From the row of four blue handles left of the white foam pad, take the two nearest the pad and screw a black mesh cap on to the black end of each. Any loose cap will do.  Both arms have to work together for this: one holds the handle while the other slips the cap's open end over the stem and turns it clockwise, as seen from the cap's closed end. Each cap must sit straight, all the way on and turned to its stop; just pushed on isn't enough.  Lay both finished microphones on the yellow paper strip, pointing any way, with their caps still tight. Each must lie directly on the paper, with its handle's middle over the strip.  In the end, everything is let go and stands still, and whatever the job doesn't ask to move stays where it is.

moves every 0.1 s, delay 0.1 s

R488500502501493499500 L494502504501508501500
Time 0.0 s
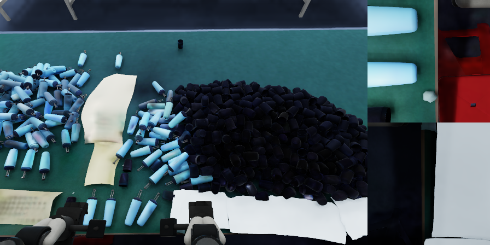C558 R511669257502600500501500600089e564581204 L420669258501600501498501400089e364582205

R477502502501487498500 L488504509502516502500
R469502502501483498495 L480506510502518504493
R468501503501483499495 L479506510502518504493
R470500504501484498493e484496522 L482506509502519503493e502487494
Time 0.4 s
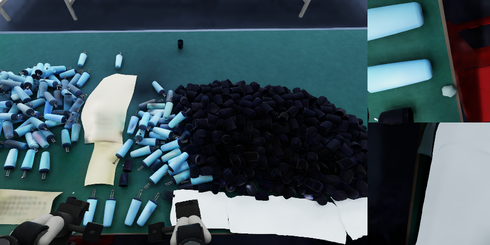C558 R502670259504600503484498599086e561583210 L418670261500600504476504403084e363579203

R471501503501484498500e482494523 L481506509502519503500e502488496
R470500505502483498494 L482504514503519503495
R469500506502483498500 L484503515504519503500
R470503503501483498495 L482504513504518503495
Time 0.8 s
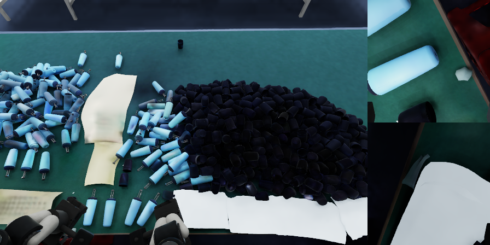C558 R490670261505600506462497592078e555582218 L412673264498600505450503414077e364576201

R470504502501483498500 L483505512503518503500
R471504502501483498494 L483505513503519503495
R471505503501483497500 L484506513503519502500
R471506503501484497494 L485506511503519502494
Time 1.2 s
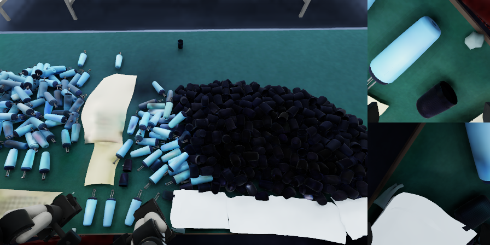C558 R478671263506599509442496581072e548584226 L405674269496599510428504431071e364576201

R471506502501483497500 L485507511502519502500
R471507502501483498495 L486507510502520502495
R471508502502483498500 L487507511503519502500
R472509502502484497495 L487507510502519502495
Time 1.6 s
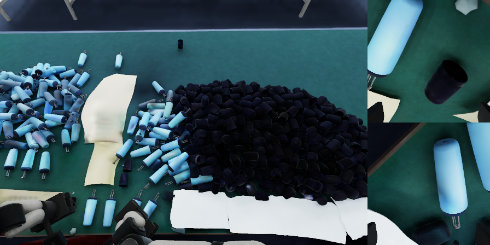C558 R465673264506599513425496565065e540586233 L399676273496599515411504454065e364577203

R471509500501483497500 L487507510502519502500
R483505501500490498500 L492505507501512501500
R486505501500492498500 L494505504501510500500
R486506501501491498500 L494505506501512500500
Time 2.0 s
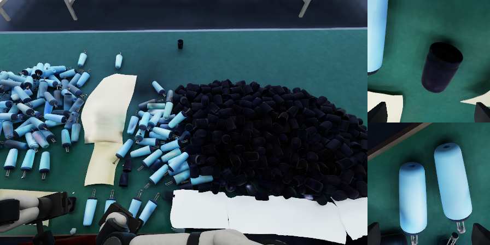C558 R455676265505599516414497550062e532589237 L395678276497598518403502474060e364578205

R483506501501489498500 L491505506501512501500
R490504499500493499500 L495504503500507501500
R494504501500495498492 L497504502500506500493
R495505502500495498492 L496504503501506500493
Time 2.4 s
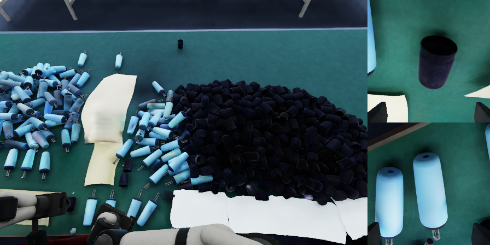C558 R449677266505598518409497540060e527590239 L392679278499598519401501487059e364579206

R493505500500495498500 L495503503501506501500
R494504498500496499500 L497503501500505501500
R496503500500496499500 L498503502500504500500
R498503501500497499500 L498503502500504500500
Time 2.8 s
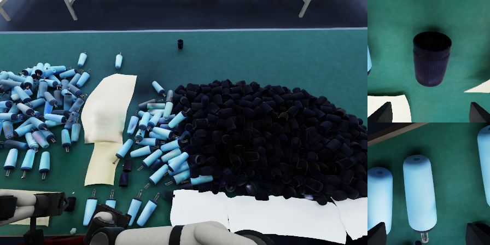C558 R446678266505598519406498535054e525590240 L391680279499598520400500495053e365580207

R497503500500497499500 L497503502500504500500
R497503500500497499500 L497503502500504500500
R497503500500497499500 L497502501
R499503500 L499502500
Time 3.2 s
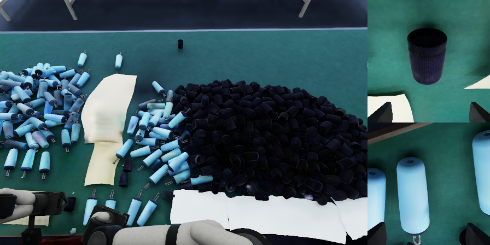C558 R445679267505598519405499531054e523591241 L390680280500598521400500499053e365581208

R501502500 L500502500
R502501500 L499502500
R503502500 L499502500
R503502500 L499502499
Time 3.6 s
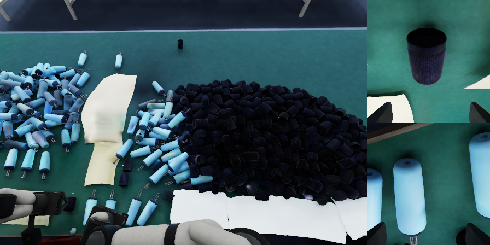C558 R444679267505598519405499530054e523591241 L390680281500598521400500500053e365581208

R503501500
R503501500
R502501500
hold
R505512502 L501509503
R509523505 L501518505500501500500
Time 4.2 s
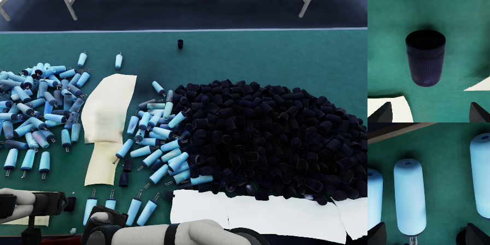C558 R444679267505598519405499530054e523592241 L389681281500598520400500500053e365582208

R510530505500499500495 L503525505
R507527503500498501495 L504523505
R503516502 L504514505
R499513501 L502512505
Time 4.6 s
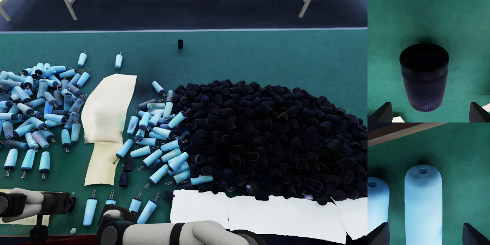C558 R449689269507598519405500530049e523596241 L390689282500598519400500501053e366587212

R497513502 L501513505
R498514501 L500514503
R498511500 L502512502
R496508500 L501508504
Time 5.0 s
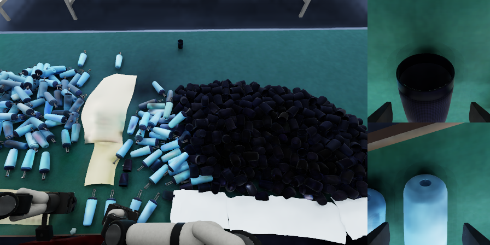C558 R450694270506598519405500530049e523599241 L390694283500598519400500501053e367591214

R496506500 L501505504
R497505500 L501504502
R497505500 L501504502
R497505499 L500505503
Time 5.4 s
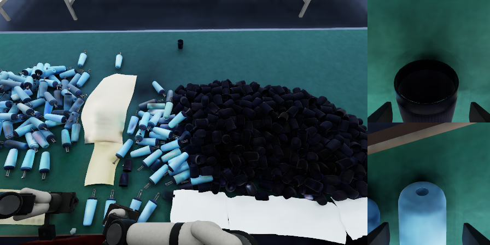C558 R450697271506598519405500530049e522600241 L390697284500598520400500501053e367592215

R497505499 L501505503
R497506500 L501505503
R498504500 L501503502
R497502499 L500501502
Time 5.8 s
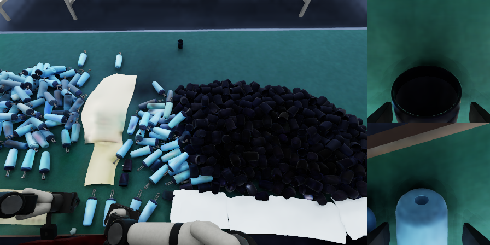C558 R450699271506598519405500530049e521602241 L390698284500598520400500501053e368594215

R497500499
R497500499500499501495 L500500502501500500495
R497500499500499501495 L500500501501500500495
R497500499500500501492 L500500500500500500492
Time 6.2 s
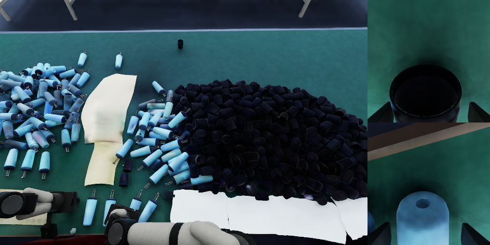C558 R450699271506598519404500529046e521602241 L390699285500598520400500501050e368594215

R498500500500500501492 L500500499500500500492
R499500500500500500492 L501500500500501500492
R500500500500500500492 L500500500500501500492
R500500499500500500492 L500500500500500500492
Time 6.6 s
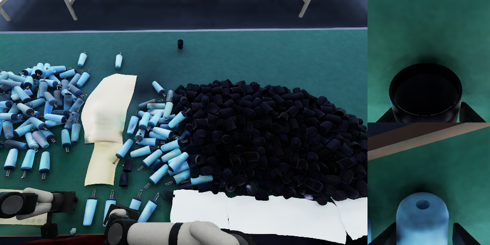C558 R449699271505598519404499529034e521602241 L390699285500598521400500501038e368594215

R500500500500500500492 L500500500500500500492
R500500500500500500492 L500500499500500500492
R500500500500500500495 L500500499500500500495
R500500500500500500495 L500500500500500500495
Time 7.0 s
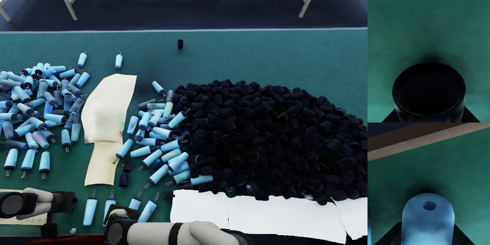C558 R449699271505598519404499529030e521602241 L390699285500598521400500502034e368594215

R500500499500500500506 L500500500500500500506
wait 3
R500478500500499505500 L500480501499500499500
R499455500499499511500 L500460502497500498500
R502448503499499515500 L502446508498500498500
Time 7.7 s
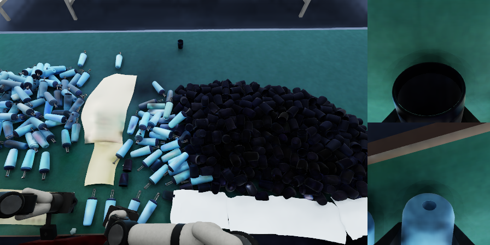C558 R448695269501598518404495527030e524600240 L391696283502598518400502502034e368592215

R506454508501500516500 L504444513499500499500
R510465501499499516500 L516452512498500499500
R509469498498499517500 L524458513497500498500
R507468500499499519500 L534463515498501498500
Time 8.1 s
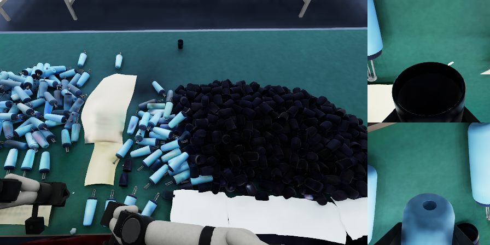C558 R449678269477596517407473525030e537590234 L395676286505599513400505501034e368583215

R507467501500499519500 L537465517498501498500
R508468500499499518500 L539468517497501498500
R508468500499499518500 L540469518497501498500
R507467500499499519500 L542469518498501497500
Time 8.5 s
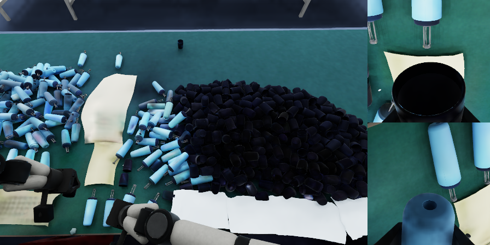C558 R451665268452587515416450522030e548585226 L409663292508599508400508501034e373580221

R507468498499498519500 L542469517498501497500
R507468498498498518500 L540469516497501498500
R507468498498499518500 L541469516497502498500
R505467499499499519500 L542468517498502498500
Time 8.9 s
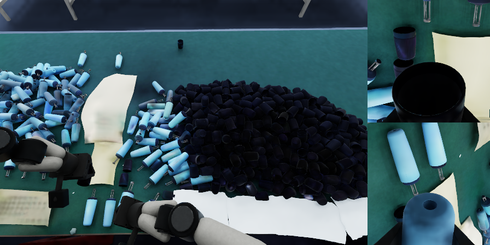C558 R453653268431571512431430521030e554582219 L425652297512599503401512501034e382577229

R504469498499498519500 L542469516498501498500
R499464499498498518500 L542469515497501498500
R495460502498499518500 L542470513497502497500
R490460505500499515500 L535478506498502498500
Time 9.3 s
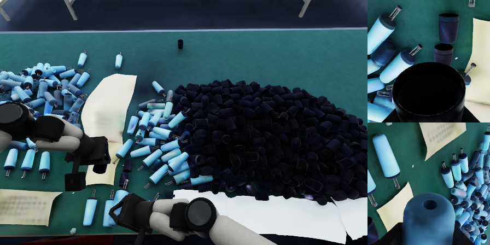C558 R453639266414551508451415520030e557582216 L440641303516599498401516500034e394574236

R488466504500499511500 L525487499
R487471503499499508500 L516493497499500500500
R488476503500499507500 L510496497
R493486501500499504500 L506496492
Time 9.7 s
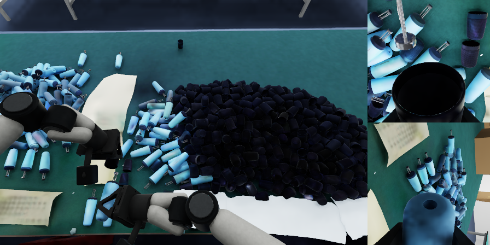C558 R449627268408538507464409521030e557581216 L450635304518598497402518501034e399572238

R497493500 L502495488
R499496500 L499494488
R499497500 L497494492
R499497500 L499495494
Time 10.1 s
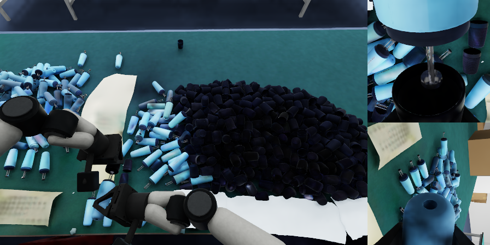C558 R448625268407536507466408521030e557582217 L451634299517599496401517502034e397570236

R499497500 L500496495
R500497500 L501497495
L501497495
L500497495
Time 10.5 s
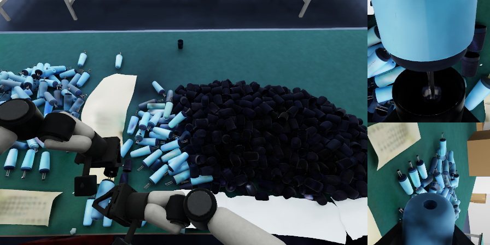C558 R448625268407536507466408521030e557582217 L451634297517599496401517502034e396568234

L500497495
L500497496
L500498498
hold
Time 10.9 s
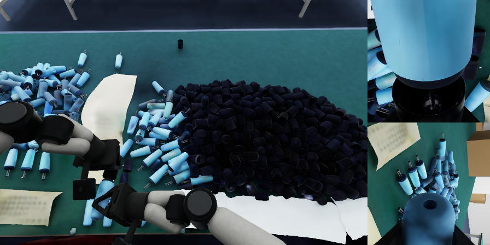C558 R448625268407536507466408521030e557581217 L451633295517599496401517502034e394567233

hold
hold
hold
L500498497500500499490
L500498494
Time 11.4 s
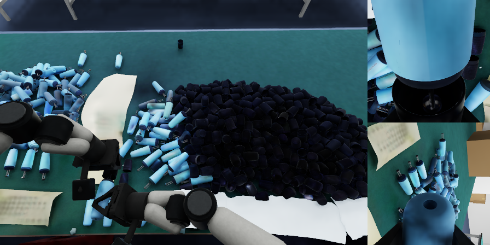C558 R448625268407536507466408521030e557581217 L451633295517598496402517502034e394567233

L499497492
L499497493
L500497494
L501497495
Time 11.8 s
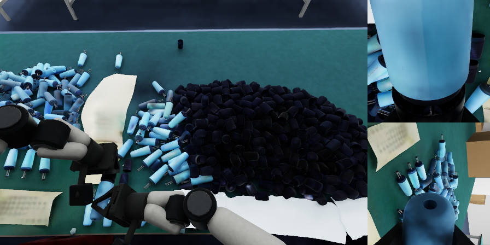C558 R448624268407536506466408521030e557581217 L450632292517598496402517501033e392565231

R500501502 L502497494
L502496495
L502496496500498492490
L503497497500496484490
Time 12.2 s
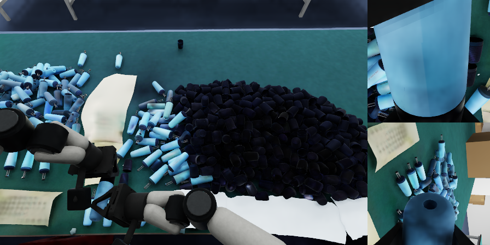C558 R447624268407535506466408520030e557581217 L450632290519598496402519501033e390565229

L502499497500495480490
L502499497500495481490
R501501501 L501500497500497489490
R501502501 L501500497499500496490
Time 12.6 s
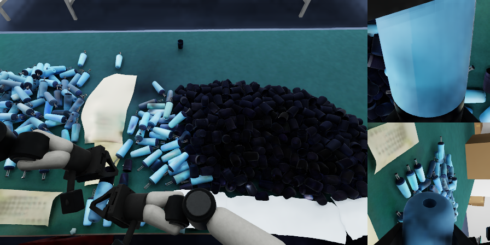C558 R447624267407535505467408520030e557581217 L450631289541591499409541494033e383567225

R501501502 L502500498
R501501502 L502500498
R501501502 L502500498
R501501502 L502500498
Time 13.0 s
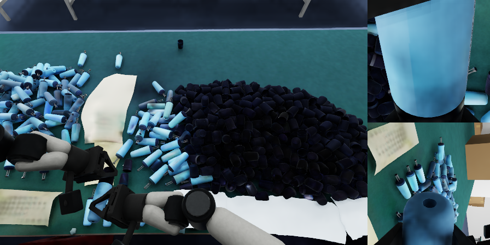C558 R447624267407535505467408520030e557582217 L450631289543590499410543493033e382568225

L502500498
L502499498
L502499499
L503499499
L502499499
L502499499
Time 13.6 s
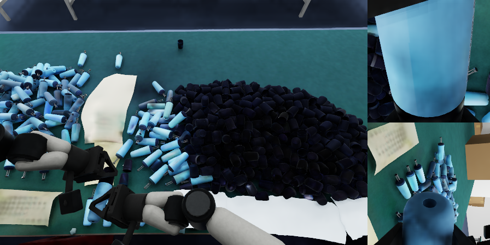C558 R447624267407535505467408520030e557582217 L450631289543590499410543494033e382568225

L502499499
R501500502500502505500 L503499499500498492490
R500499502500503511500 L503499499500496483490
R500500501500504513500 L502501498500494479490
R500501501500504513500 L501501498499494479490
R501499501501504513500 L502500498499495480490
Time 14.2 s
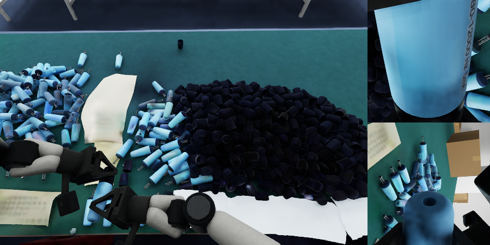C558 R447623267403522508480404521030e558586217 L451631289561579502421561489033e377572223

R501499502500504513500 L502500499499495479490
R500499502500504514500e505530496 L501500499500495479490
R500500502500505514500e505536495 L500500499500494480490
R500501500499505514500 L500502497499495480490
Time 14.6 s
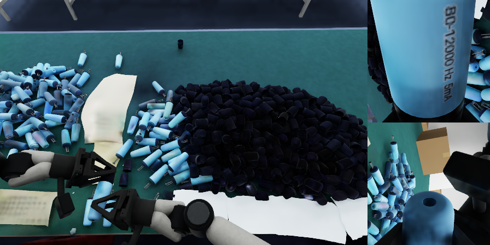C558 R447622268401503513500402521030e559594216 L452629290581559508443581485033e373578220

R501502499499504513500 L501502497499495480490
R500500501500504513500 L501501498499495480490
R500499502500504514500e499539492 L499501499500494481490
R500500502500504514500e498550486 L499501499500494480490
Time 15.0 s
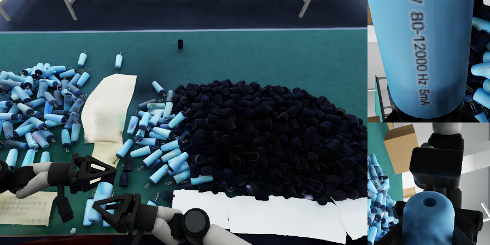C558 R447622268403485519519404520031e559605215 L453629290593534514469593481033e369586218

R500502499498503514500 L499502497499495480490
R500503497498503514500 L499504496499495480490
R501500498499503515500e487552478 L500502497500495480490e494538492
R500499498499502510500 L500501498500498488490e495529493
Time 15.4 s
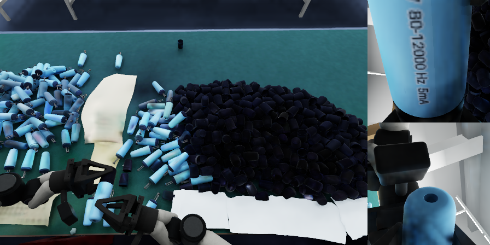C558 R448622269408467524537409518031e557622210 L453628290598507521497598480033e368594217

R498502497498500503500 L499507496498499496490
R499500497 L499504497
R499498498
R499498498
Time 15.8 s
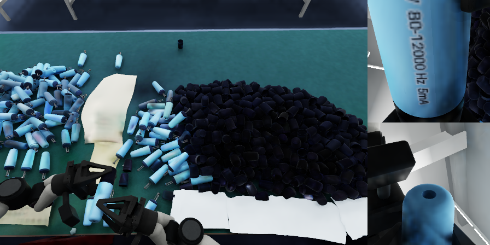C558 R448622269411462526544412519031e555630206 L453628290597500523505598479033e367600216

R499498498 L499502499
R499499498
hold
hold
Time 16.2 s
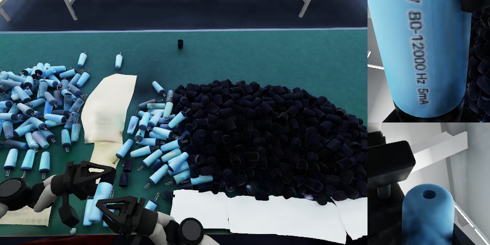C558 R448622268411462526543412519031e555630206 L452628290597499523505598479033e367600215

hold
R500499500500500501517
R500499500500500501517
R500499499500500501512
L498500503
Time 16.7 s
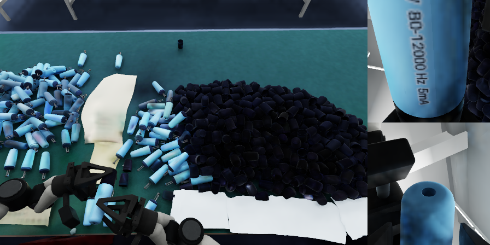C558 R448622268411462526543412519045e555630206 L453628289598499522505598479033e367600215

L498500503
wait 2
R510504497
R521509494
R526515492
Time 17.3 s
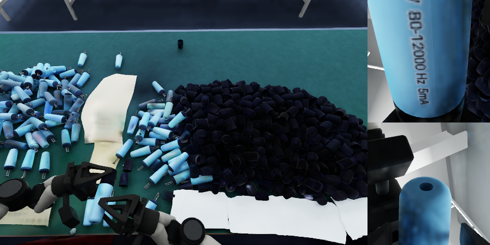C558 R450623269411462526543412519046e555630205 L453629289597500522505598479033e367600215

R524518491 Le497514495
R515516493498500493500 L492504506499499508490e495508493
R508514495497501485500 L485512508497498515490
R504511497497500481500e516482490 L479512513498497520490
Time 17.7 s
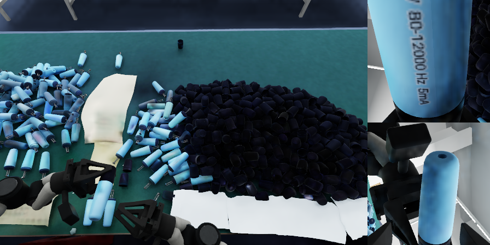C558 R458629267409468528538409519046e559630198 L452629291597506523499598479033e366602214

R505511499496501481500e514482491 L478506518500496520490
R504514499495502482500 L479504518500496520490
R502517497495501482500 L478507517499496520490
R503515500495501481500 L478509516499496520490
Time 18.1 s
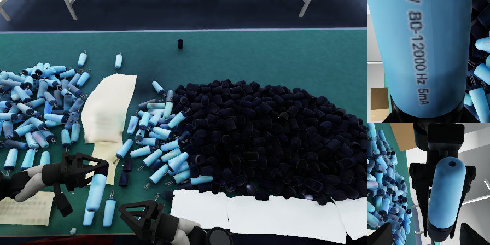C558 R460634266405494530513404524046e565621196 L444633296591533526473593477033e365594214

R503512500496501481500 L478507516499496520490
R502512499496501481500 L479507516499496520490
R502513499496502482500 L479507517500496519490
R502512499496501482500e503469507 L480509516500496519490
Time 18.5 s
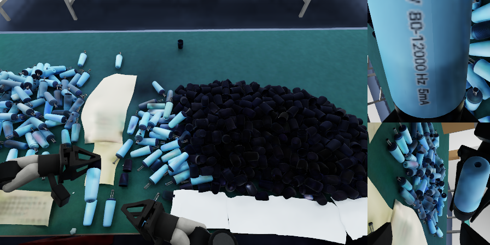C558 R461639267408521532488405529046e568610197 L435637303577557530450582473033e366589215

R503512500496501481500e501469508 L482511514499497520490
R505510503498501480500 L483511513499497520490
R505510504498502481500 L482510515499497520490
R501511498496501483500 L480515516499497519490
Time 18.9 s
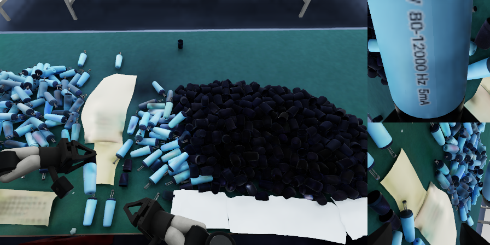C558 R462644268418546533465413535046e569601199 L428642308557576532431565470033e367586217

R501511499497501483500e496486509 L477520518499496518490
R501504502500500489500e496486508 L485516512499497512490
R500501503500500491500 L487517511499498510490
R503506505499501488500 L482522514500498512490
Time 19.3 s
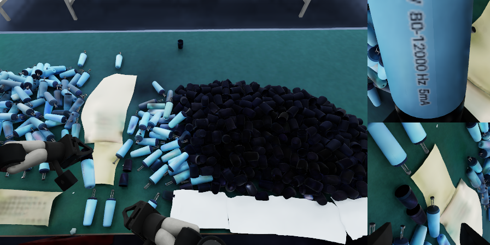C558 R462648266428563530450423540046e568596202 L421649313539586533420549466033e370587220

R501508500498500488500 L479526515499498513490
R500506500498500488500e493489511 L482528513499498513490
R500507500498501488500e492486513 L484530513499497513490
R501504504500501487500 L485530513499497512490
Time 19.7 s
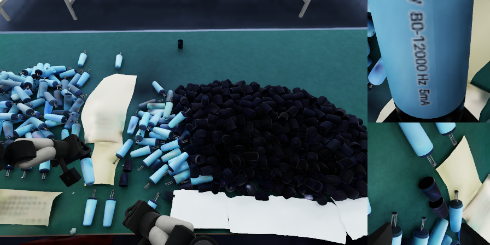C558 R463652266440575528438435544046e566595205 L413660319521592533413533464033e374591225

R501504506500501487500 L483531513499497512490
R499508500498500488500 L483531512499497512490
R499508500498500488500e489491516 L484530513499497512490
R499510501498501488500e487489518 L485530513499497512490
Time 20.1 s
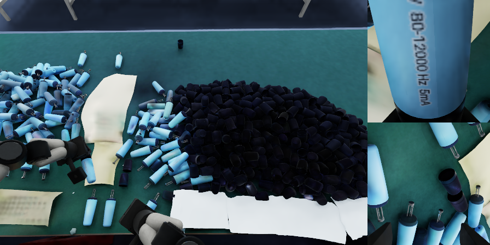C558 R463655267455585527428448546046e563594210 L405672324503594533409516461033e379596230

R499511504499501487500 L484530513499497512490
R497512503499500488500 L485531513499497512490
R496522498497500485500 L493533507499498507490
R495528500497501483500e474507529 L503535501
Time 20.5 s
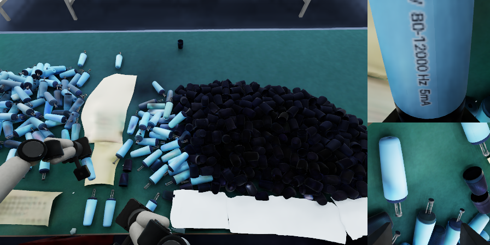C558 R464661267472593524421463549046e557594217 L398684329485593532409499458033e387602236

R491528500497501483506e468507532 L505530499
R490525501498500482506 L501523499
R489525502498500482506 L500514500
R489528499497500482500 L501509502
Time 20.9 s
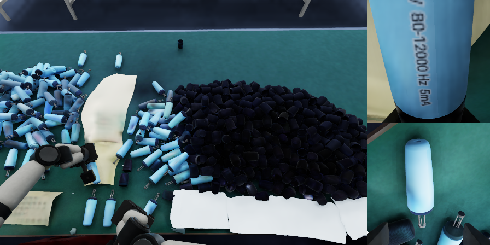C558 R462673267497598520416487553050e546598228 L398695328484594531409498459033e392608238

R492516499498499490500 L501506502
R494503500 L501506501
R500498501 L501505499
Re498494502 L500504499
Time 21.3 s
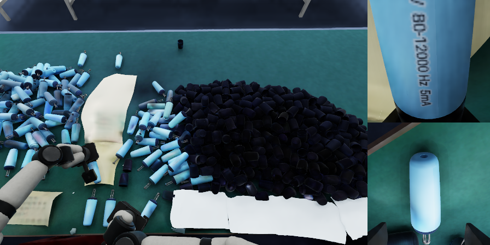C558 R460679267510598517415499553052e538601234 L398696330484593532409499459033e393608239

Re498494502 L500504499500498499514
L500504499500498499514
R499502498 L500503498500498499511
R499502498 L500502499
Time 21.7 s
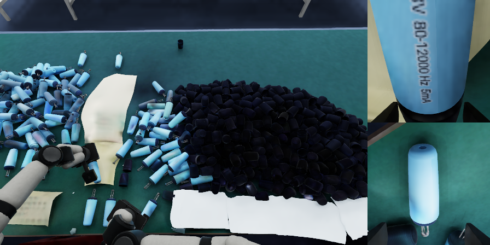C558 R461678268510598518415499553052e538599234 L399696329484593532409499458045e393609239

R499501498 L499502499
L498501499
hold
hold
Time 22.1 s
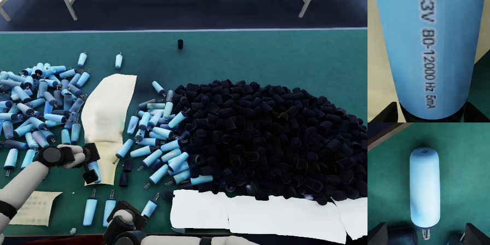C558 R461678267510598518415499552052e538599234 L399697329485594532409500458046e393609238

hold
L501492498
L502485495
L501477493
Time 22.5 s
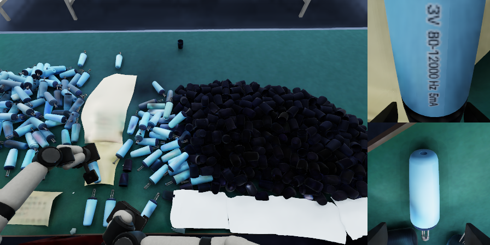C558 R460679267510598518415499552052e538599234 L400695328485594531410500457046e391609237

L499471493
L510475489499504500500
Re497493502 L521483485498508500500
Re497492502 L528488481497511500500
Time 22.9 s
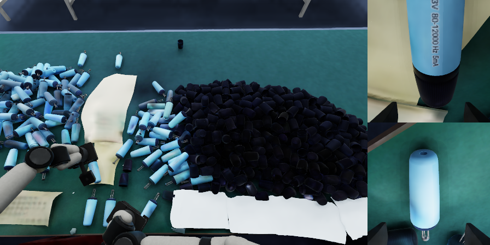C558 R460679267510598517415499552052e538599234 L403686324486594531408500460046e384604233

R501499503 L519493487498507500500
R501499503 L516492488498506500500
R501500502 L520490484497508500500
L530487481497511499500
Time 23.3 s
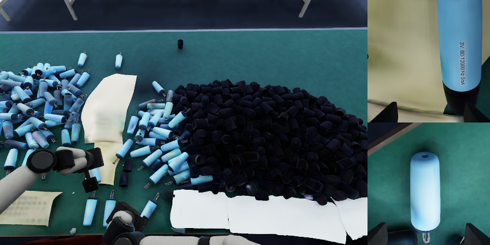C558 R460679267510598517415499552052e537598235 L412684318490595529405499470046e382601232

L521491488498507500500
L518492488498507500500
L521491484497508500500
L529490481497510499500
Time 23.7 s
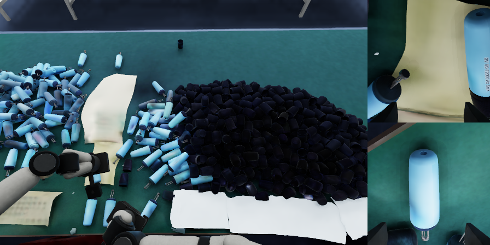C558 R460679267510598518415499552052e537597235 L421680312494596526402499481046e381599231

Re497494502 L521491489499507500500
Re497494502 L516497492499506500507
L516502491498506500507
L517503490498506500505
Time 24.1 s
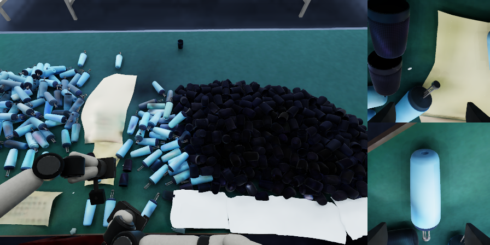C558 R461679267510598518415499552052e537596235 L429678307497597524401500490050e381597231

L517502492498506500500
L512502494499505500500
L510501495499504500500
L507501496
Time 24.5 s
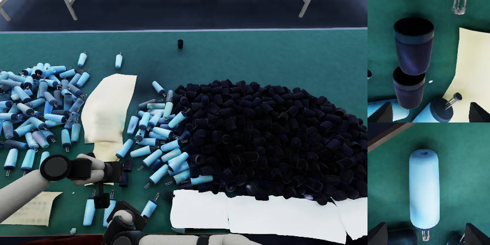C558 R460679267510598518415499552052e536596235 L434679304499597522400500496053e383598232

L507501496499502500500
L507501496499503500500
L507501496499503500500
L507501497
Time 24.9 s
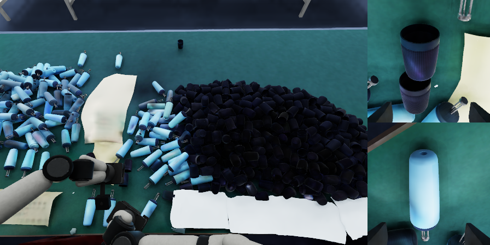C558 R460679267510598518415499552052e536596235 L436680303500598521400500498053e383599232

L506501497
L504501498
L503500498
L502500499
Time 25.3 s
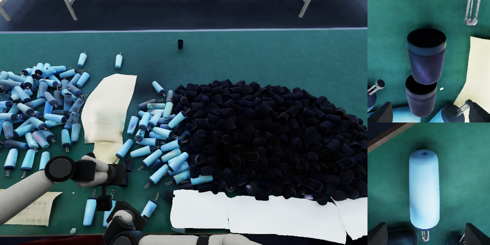C558 R460679267510598518415499552052e536596235 L437680302500598521400500499053e384599233

hold
hold
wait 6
R502511502 L500509504
R504523504 L501520507
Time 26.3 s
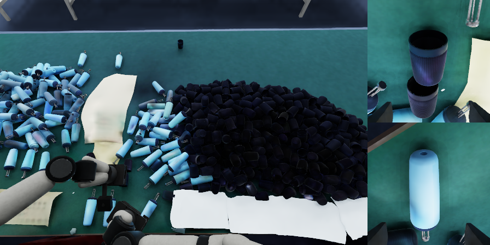C558 R460679268510598518415499552052e536597235 L438680302500598521400500500053e384599233

R506530504500498499500 L501527508
R504528502499497500500 L502527505
R500517502 L502515505
R500514502 L502512505
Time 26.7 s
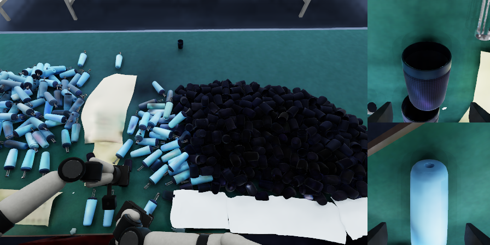C558 R463689269510598517415500552052e535601235 L438689304498598520400498500053e388604235

R499513502 L501513505
R500513502 L500514504
R500511502 L501514500
R499509501 L501510502
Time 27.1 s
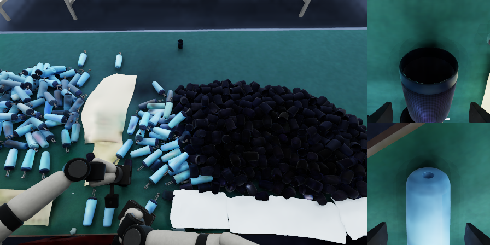C558 R463694270510598517415500552052e535603235 L438694306499598521400499500053e390607236

R499506500 L500506502
R499505500 L500504502
R499506500 L500505502
R499506500 L500506502
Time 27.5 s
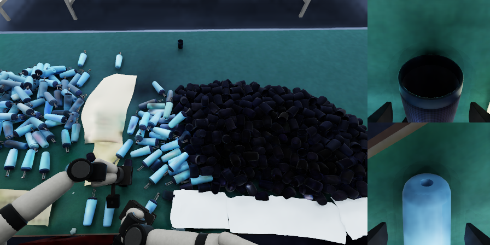C558 R463696271510598517415499552052e534605235 L438696307499598521400499500053e391609236

R499506500 L500507501
R499506500 L500507501
R500504500 L500505501
R499502500 L500502501
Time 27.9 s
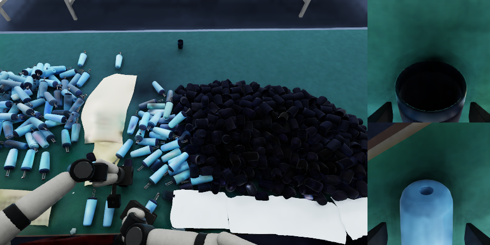C558 R464698271510598517415499552052e534606235 L438698307499598521400499500053e392610236

hold
R499501500501499500495 L500500501500500499495
R499500500501499500495 L499501501500500499495
R499501499500499500492 L500501501500500499492
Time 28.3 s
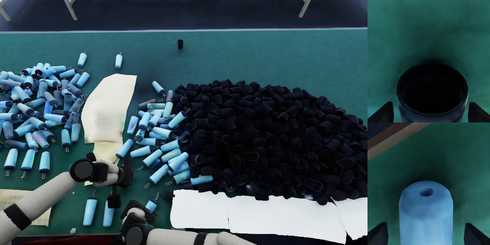C558 R464699271510598517415499552050e534606235 L438698307499598521400499500050e392610237

R499500499500499500492 L499501500500500499492
R499500500500499500492 L500501499500500499492
R499499500500500500492 L500500500500500500492
R500499500500500500492 L499500500500500500492
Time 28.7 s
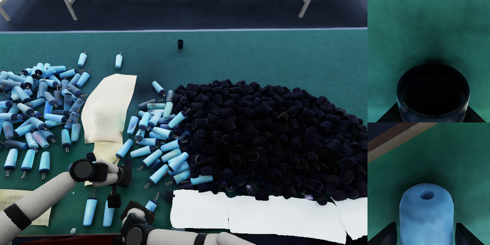C558 R463699271510598517414499551038e534606235 L439699307500598521400500500038e392610237

R501500500500500500492 L499499500500500500492
R501500501500500500492 L499499501500500500492
R501500500500500500492 L499500501500500500495
R500500499500500500495 L500500500500500500495
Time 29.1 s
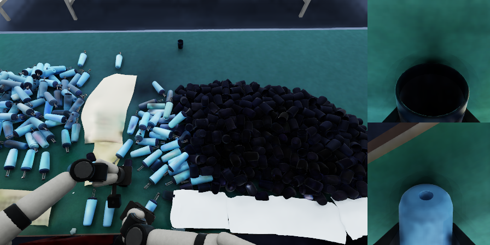C558 R463699271510598517414499551031e534606235 L439699307500598521400500501033e392610237

R500500500500500500495 L500500500500500500506
R500500501500500500506
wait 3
R500478500500499505500 L500486500499500499500
R499455499501497511500 L500472501
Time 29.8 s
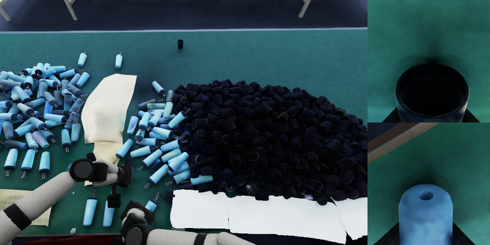C558 R463698270509598517414499551030e535605234 L439698307501598520400501501033e392609237

R499448502502497515500 L498462504499499500500
R502455506502497516500 L499460506499499500500
R502466500500497517500 L500463504498500499500
R502470499500497517500 L500463503498500499500
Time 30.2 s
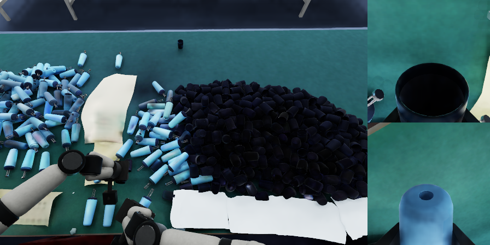C558 R461680270486597519413479544030e545596229 L439686307503599517400503500033e390603237

R498470499500496518500 L501463503498499499500
R497470500500496518500 L503462503497499499500
R499470500500497518500 L505463502497500498500
R498470498500497519500 L506463502497500498500
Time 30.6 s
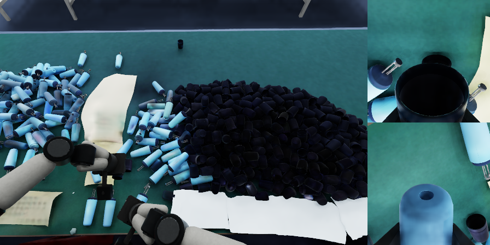C558 R460668270461590518418457538030e553591222 L441672307506599512400506499033e390596238

R497470497500497519500 L507464501496499498500
R497471498500496519500 L508464502496499498500
R496470498500496519500 L510464502496500498500
R497470499500497518500 L510464501496500498500
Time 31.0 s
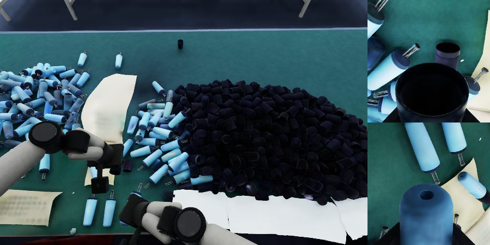C558 R457655269437576515430436532030e558588216 L444658307510599506401510497033e392589239

R497471499500497518500 L510464501496500498500
R496470500500496519500 L510463500496500498500
R492466501500496518500 L510467498497500498500
R490462504500497517500 L509472494497500498500
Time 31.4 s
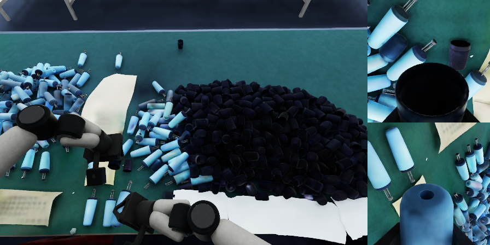C558 R455642267418557510447419526030e560588214 L448644307514599499401514496033e396582240

R486461504500497515500 L506480492
R486467505500498512500 L503487492498500500500
R485472504500498509500 L501490493
R487476503500499507500 L500492495499499500500
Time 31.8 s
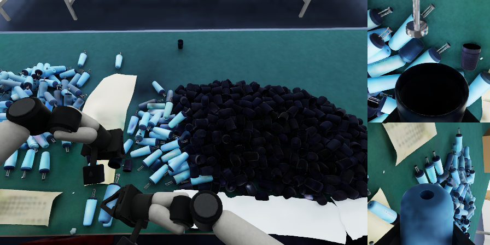C558 R450629268409541507461411524030e560588215 L451637304517598496402517495033e396578239

R493486503499500504500 L499494491e498487494
R498493502 L498496487e495485492
R499497502 L499494488
R500497502 L500493492
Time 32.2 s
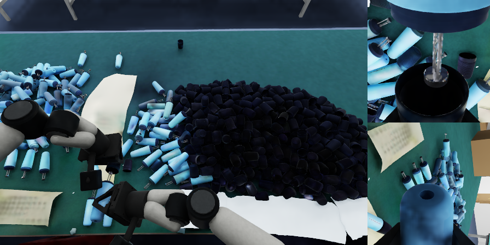C558 R448625269407537506465410525030e559589216 L451636300516599495401516495033e395574237

R500497502 L499495494
R500497502 L499499493
R499498502 L500499494
R499499501 L501497495
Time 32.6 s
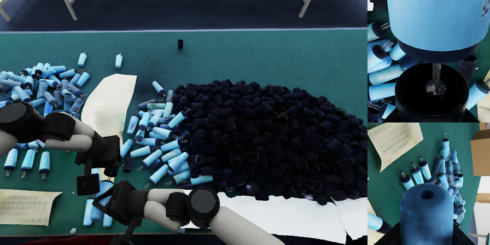C558 R448625269407537506466409525030e559588216 L451634297517598496401516495033e392572235

L501497495
L500498494
L500498495
L500498497
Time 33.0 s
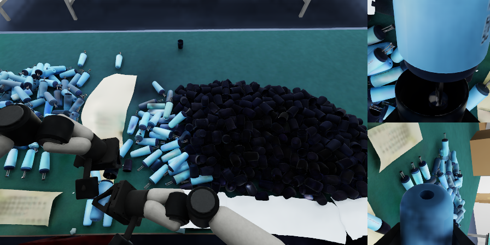C558 R448625269407537506466409525030e559589216 L451633295517598496402516495033e391571233

hold
hold
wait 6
L498500496499500500490
L497499493
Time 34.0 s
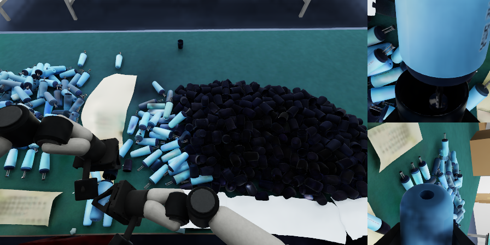C558 R447625269407537506466409525030e559589216 L451633294517598495402517495033e391570233

L497498491
L498497492
L499498494
L501497495
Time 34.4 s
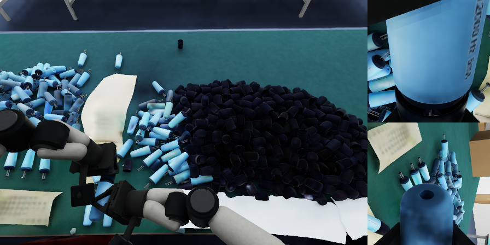C558 R447624269407536505466409525030e559588216 L450633291516598495401516494033e389568231

L501497495
L501497494
L503497494500499492490
R502501502 L505498495500497484490
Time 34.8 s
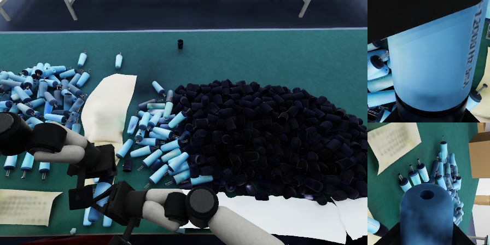C558 R447624268407536505466409524030e559589217 L449632290517598496402517493033e387568229

R502502502 L505498494500496480490
R502502503 L504499494500496481490
R502502504 L504499494499499488490
R503502505 L504500495499501495490
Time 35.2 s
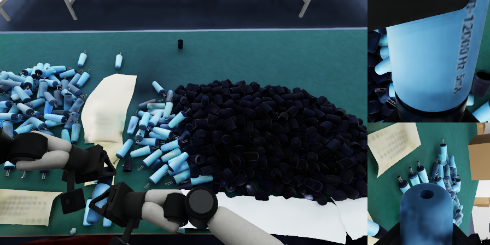C558 R446624268407536504466409524030e559589217 L449632289540592498409539486033e380570224

R503502505 L504500496
R503502505 L504500496
R503502505 L504500496
R503502505 L504500496
R503502504 L504500496
R503502505 L504500496
R503502505 L504499496
R503501504 L504499496
R503501504 L504500495
R503502504 L504500495
R502502504 L504499496
R502502504 L505499496
R503502504 L504499496
R502501505501503505500 L505499496500500491490
R502501505500504509500 L505499496500498483490
R501501503500504512500 L505501494499497479490
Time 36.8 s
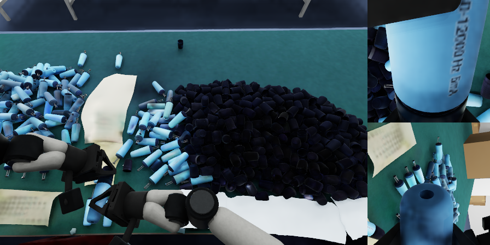C558 R447623268405531505471408525030e559590216 L450631290548588500414548484033e378571223

R502502502500504511500 L504501494499497480490
R502501503500504512500 L504500494499498480490
R502500503501504511500 L504500494499498480490
R501501503500504511500 L504501494499497480490
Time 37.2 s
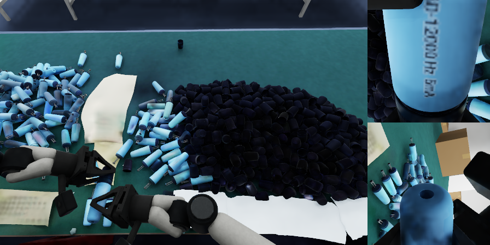C558 R447623268402515509488404526030e560595216 L450630290571570505432570478033e373577220

R500501503500504511500 L503501494500497480490
R500500503500504512500 L502501495500497480490
R500501502500504512500e500531494 L502501496499497481490
R500501501500504512500e500535492 L501502496499496481490
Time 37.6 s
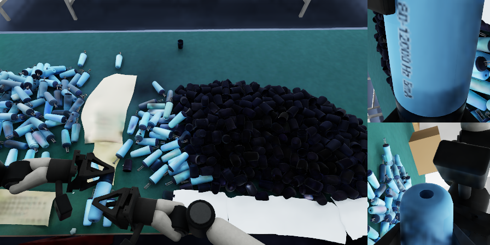C558 R447622269401499514505404526030e559602215 L451629290588547510457587475033e369583218

R500501500499504513500 L501502494500497481490
R500502500499504512500 L501502495499496480490
R501500502500504512500 L502502496499496480490
R501499503500504512500e493538489 L502501497500496480490
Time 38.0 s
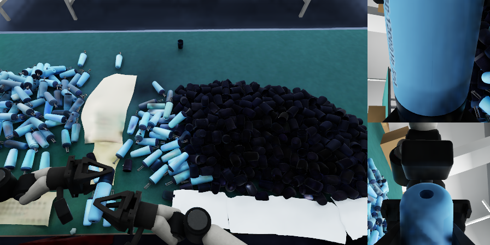C558 R447622269403482519523406526030e559613212 L452629290596520517485595473033e367592216

R501500503500504512500e491544485 L501502497500497481490e497536494
R501501501499504513500 L501504495499497481490e497541492
R501502499499503513500 L502506493498497479490
R502500500500503513500 L501504495499496480490
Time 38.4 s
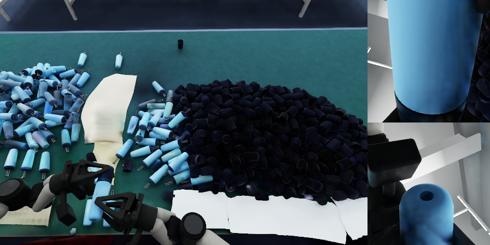C558 R447622269409466523539411524030e555627208 L451628290597493524513595473033e367605214

R502498502500504513500e482538484 L502501496500496480490
R502497502500504514500e478542479 L502499497500496479490e510557484
R501499501499504514500 L502503495499496478490
R501501501499504513500 L502506494498497479490
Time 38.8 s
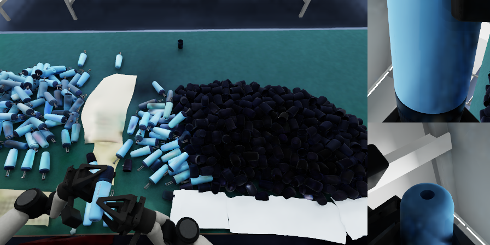C558 R448622269417451527554419522031e548640203 L451627291589467531541588477033e370622211

R502497501500504513500e469535478 L502501495499497479490
R502494501500504515500e465535478 L502497495500496478490e533553481
R502495501500503515500 L502498495500496477490e539551481
R502497501500503514500 L503502495500496478490
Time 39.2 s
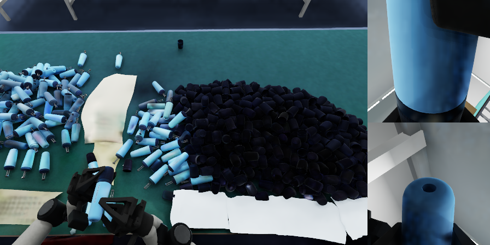C558 R448622270427439531568429519032e537652195 L450627290574444537566573480033e379641204

R503496501500504514500e459525479 L503501497500496479490
R502494500500503510500e470517485 L502498496501498487490
R501495500500502505500 L502500497501500495490e515511495
R500495500 L501502497e505504498
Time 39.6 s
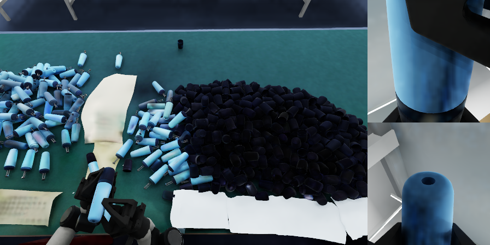C558 R449623270438429534578440517031e526660189 L450627290557429541581556483033e392653200

R501495500 L502500497
R501495500 L502501497
R501495500 L502501497
R501496501 L502501498
R501496501 L502501498
R501497501 L502502498
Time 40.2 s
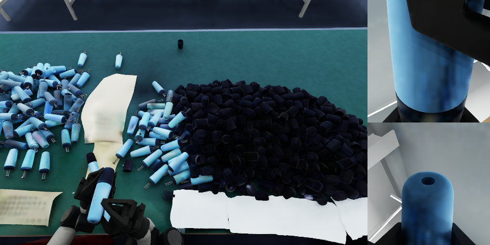C558 R448623270438429534578440517031e526660189 L450626290557428540582555484033e393654200

R501497501 L502502498
R501497501 L502502498
R501497501 L501502498
R501497501 L502502498
R501497501 L502502498
R501497501 L501502499
R501498501 L501502499
R501498500 L501502498
R501497501 L502502498
R501498501501500500517 L502502499
R501497501501500500517 L502501499
R501497499501499501512 L501502501
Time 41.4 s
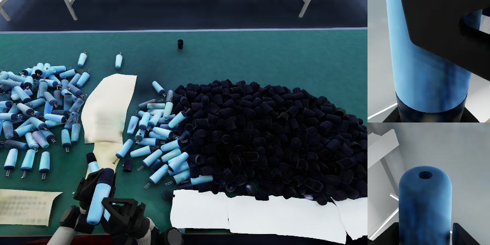C558 R449622270438430535578439516040e525660189 L450626289557428539581556484033e393654200

R499497496 L500501502
R499499497
R498499497
R499500498
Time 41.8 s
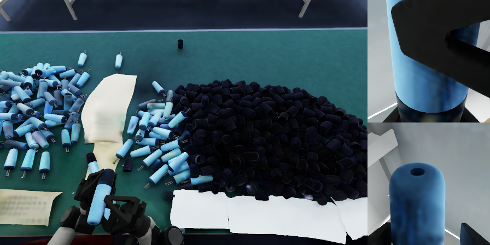C558 R449622271438429534578439516046e525660189 L451627289558428539581556483033e393654199

R506506495
R512513493
R516518493e496505480
R516520492e493507477 Le516511492
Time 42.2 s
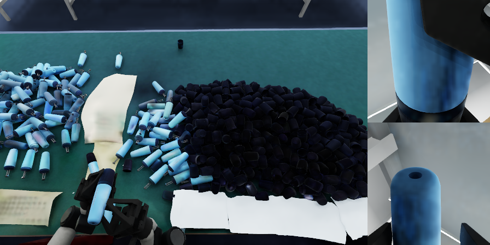C558 R452624269438428532578440516046e526660188 L451627289558428539581556483033e393654199

R520517492 L497503504498500508490e507507492
R526513492 L491504508497500513490
R533507493e511498482 L490506510498501519490
R536500493e511498481 L489504510499500518490e482490502
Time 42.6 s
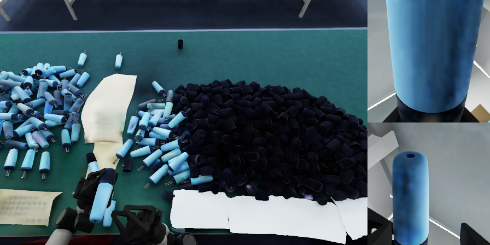C558 R461630266438429534578440516046e527661181 L450629291567437541573565480033e393654197

R525499493 L494501507499500513490e492496499
R510501496 L494503507498500514490
R502501498e489505491 L492508508497501518490
Re482507490 L489508510497501520490
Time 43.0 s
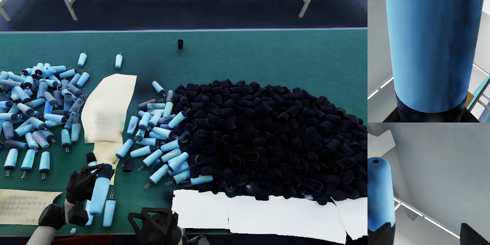C558 R470629265438429534578440516046e529660177 L448631294578454542558579478033e386650198

L488503512498501520490
L490503511498501521490
Re486505494 L489504511498501521490
Re482506492 L488503511498501520490
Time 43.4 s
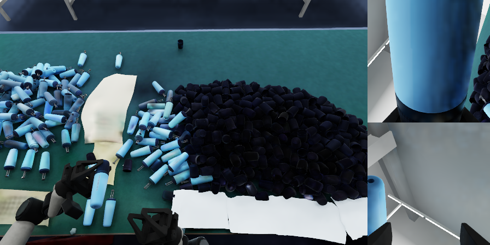C558 R470629264438429533578440516046e525662175 L444634298588479542534590474033e376641201

L488504511498500520490
L488505511498500520490
L489505510498501520490
Re488503496 L490505511497501520490
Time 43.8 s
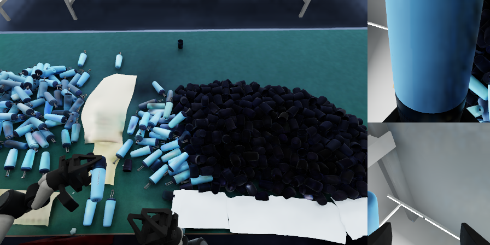C558 R470629264439428533578440516046e522663174 L440637302591505542508595471033e370631204

Re488503495 L489505511497501520490
L489507510497501520490
L489507510497500520490
L490508510498500521490
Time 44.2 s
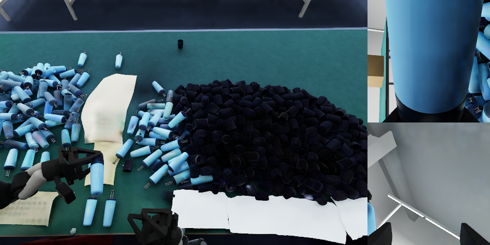C558 R470629264438429533578440516046e519664174 L437639306586530540482593468033e367623207

L490509509498501521490
L490508509497501520490
L488507510497500520490
L486512513497501520490
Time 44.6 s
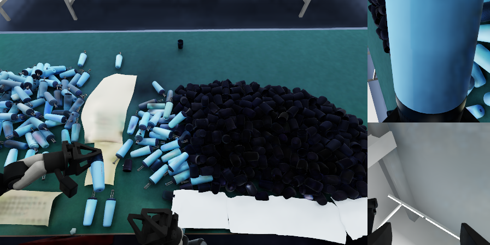C558 R470629264438429533578440516046e519664174 L433643309575555538457583465033e366616212

L484517516497501520490
L485521517498501519490
L488522515498501519490
L488525515497501519490e514496519
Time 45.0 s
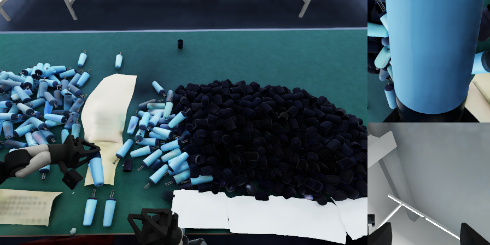C558 R470629264438429533578440516046e519664174 L426652315556575536436567462033e369613218

L489526514497501519490e515497519
L488525514497501519490
L489525514497502519490
L490527513497502519490
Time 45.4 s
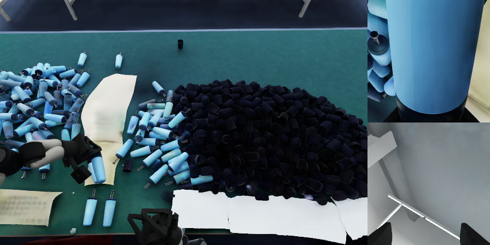C558 R470629264438429533578440516046e519664174 L420664321534588532420545460033e375612225

L492528513497501519490
L492527513497501519490
L491527513497501519490
L491527513497501518490
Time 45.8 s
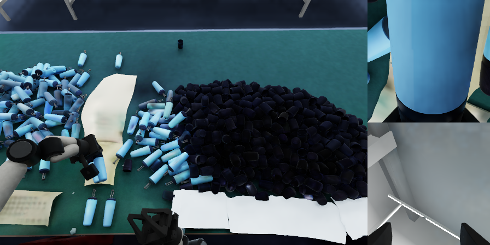C558 R470629264438429533578440516046e519664174 L415676326508595529411520460033e384613232

L492527513496501518490
L499529508497501510490
L508530504
L508526500
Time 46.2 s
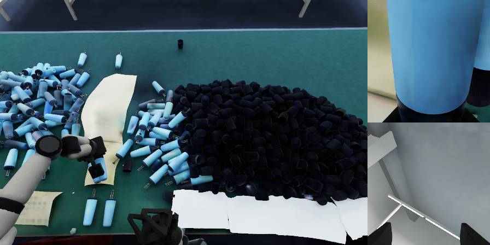C558 R470629264438429533578440516046e519664174 L410688330489596526408500460033e395614239

L504521497
L503514498
L503509500
L503506500
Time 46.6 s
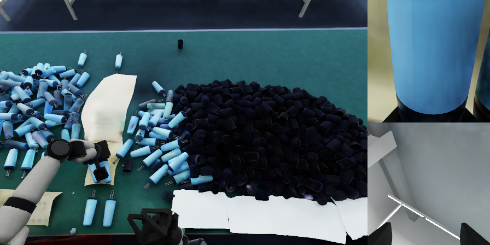C558 R470629264438429533578440516046e519664174 L411696330489596525408500461033e399616240

L503504499
L503503499
L502502500
L502501500500499500514
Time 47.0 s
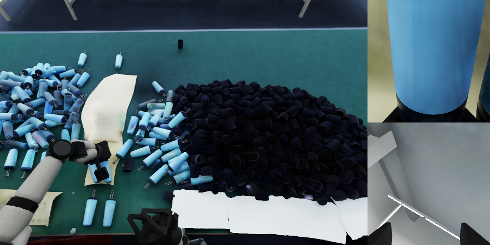C558 R470629264438429533578440516046e519664174 L411697330489596525408500461033e400616241

L502501499500500500514
L502500499499500500511
L500503497
L501502498
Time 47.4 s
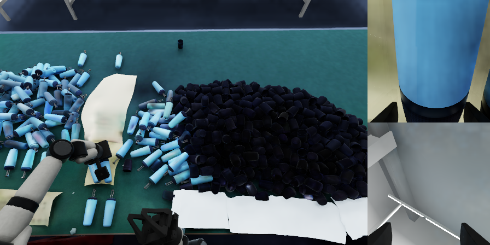C558 R470629264438429533578440516046e519664174 L412697330490596526408501461045e401616241

hold
hold
hold
hold
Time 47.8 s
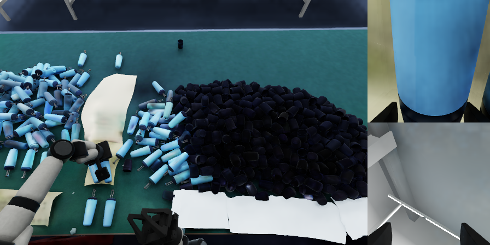C558 R470629264438429533578440516046e519664174 L412697330489596525408500461045e401616241

L501492498
L502485496
L500477494
L497474493
L497476488
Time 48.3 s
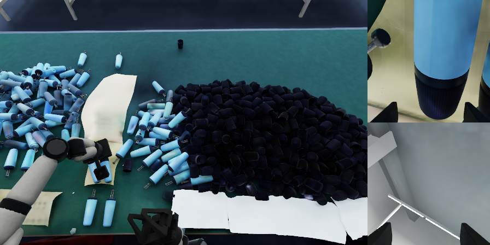C558 R470629264438429533578440516046e519664174 L414689329490596525408501461046e395616238

L497479485e473489486
L497484485e477488488
L494491491
L496491494
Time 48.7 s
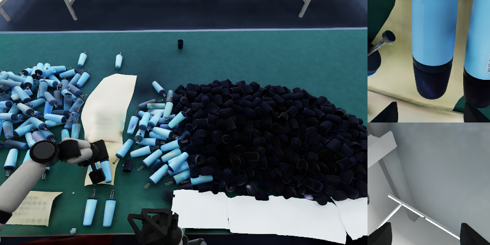C558 R470629264438429533578440516046e519664174 L414682323490596524408500462046e387613234

L499490494
L500491493
L498493494
L499494495
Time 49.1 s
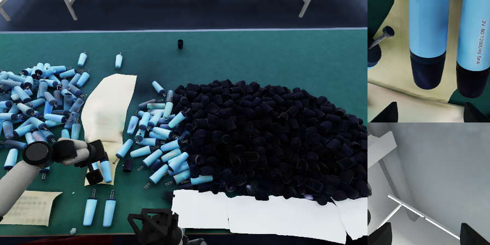C558 R470629264438429533578440516046e519664174 L414678321490596525408501461046e383611232

L499495496
L499496497
L499496497
L500495497
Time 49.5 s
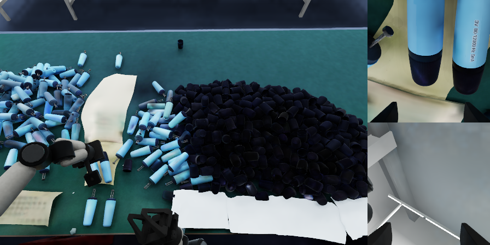C558 R470629264438429533578440516046e519664174 L414676320490596525408500461046e382610231

L500496497
L499498498
hold
hold
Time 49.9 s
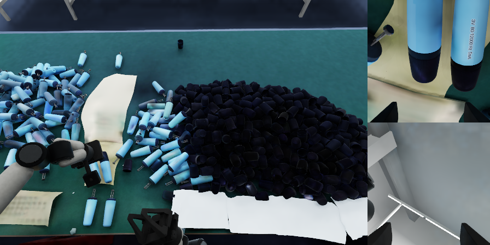C558 R470629264438429533578440516046e519664174 L414674319490596525408500461046e381609230

hold
hold
hold
hold
hold
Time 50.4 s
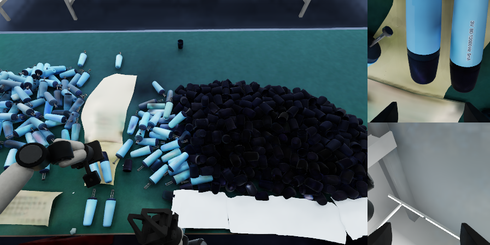C558 R470629264438429533578440516046e519664174 L414674319490596525408500461046e381609230

hold
hold
hold
hold
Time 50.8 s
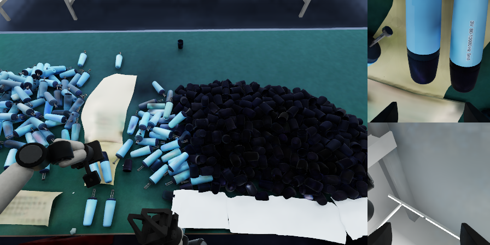C558 R470629264438429533578440516046e519664174 L414674319490596525408500461046e381609230

hold
hold
hold
hold
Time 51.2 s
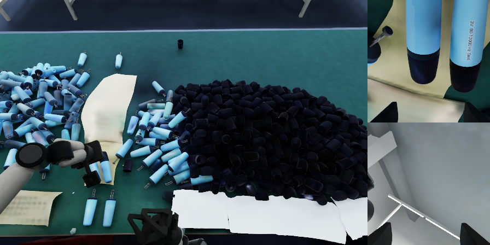C558 R470629264438429533578440516046e519664174 L414674319490596525408500461046e381609230

hold
hold
hold
hold
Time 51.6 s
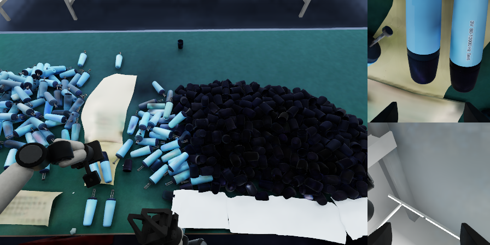C558 R470629264438429533578440516046e519664174 L414674319490596525408500461046e381609230

done
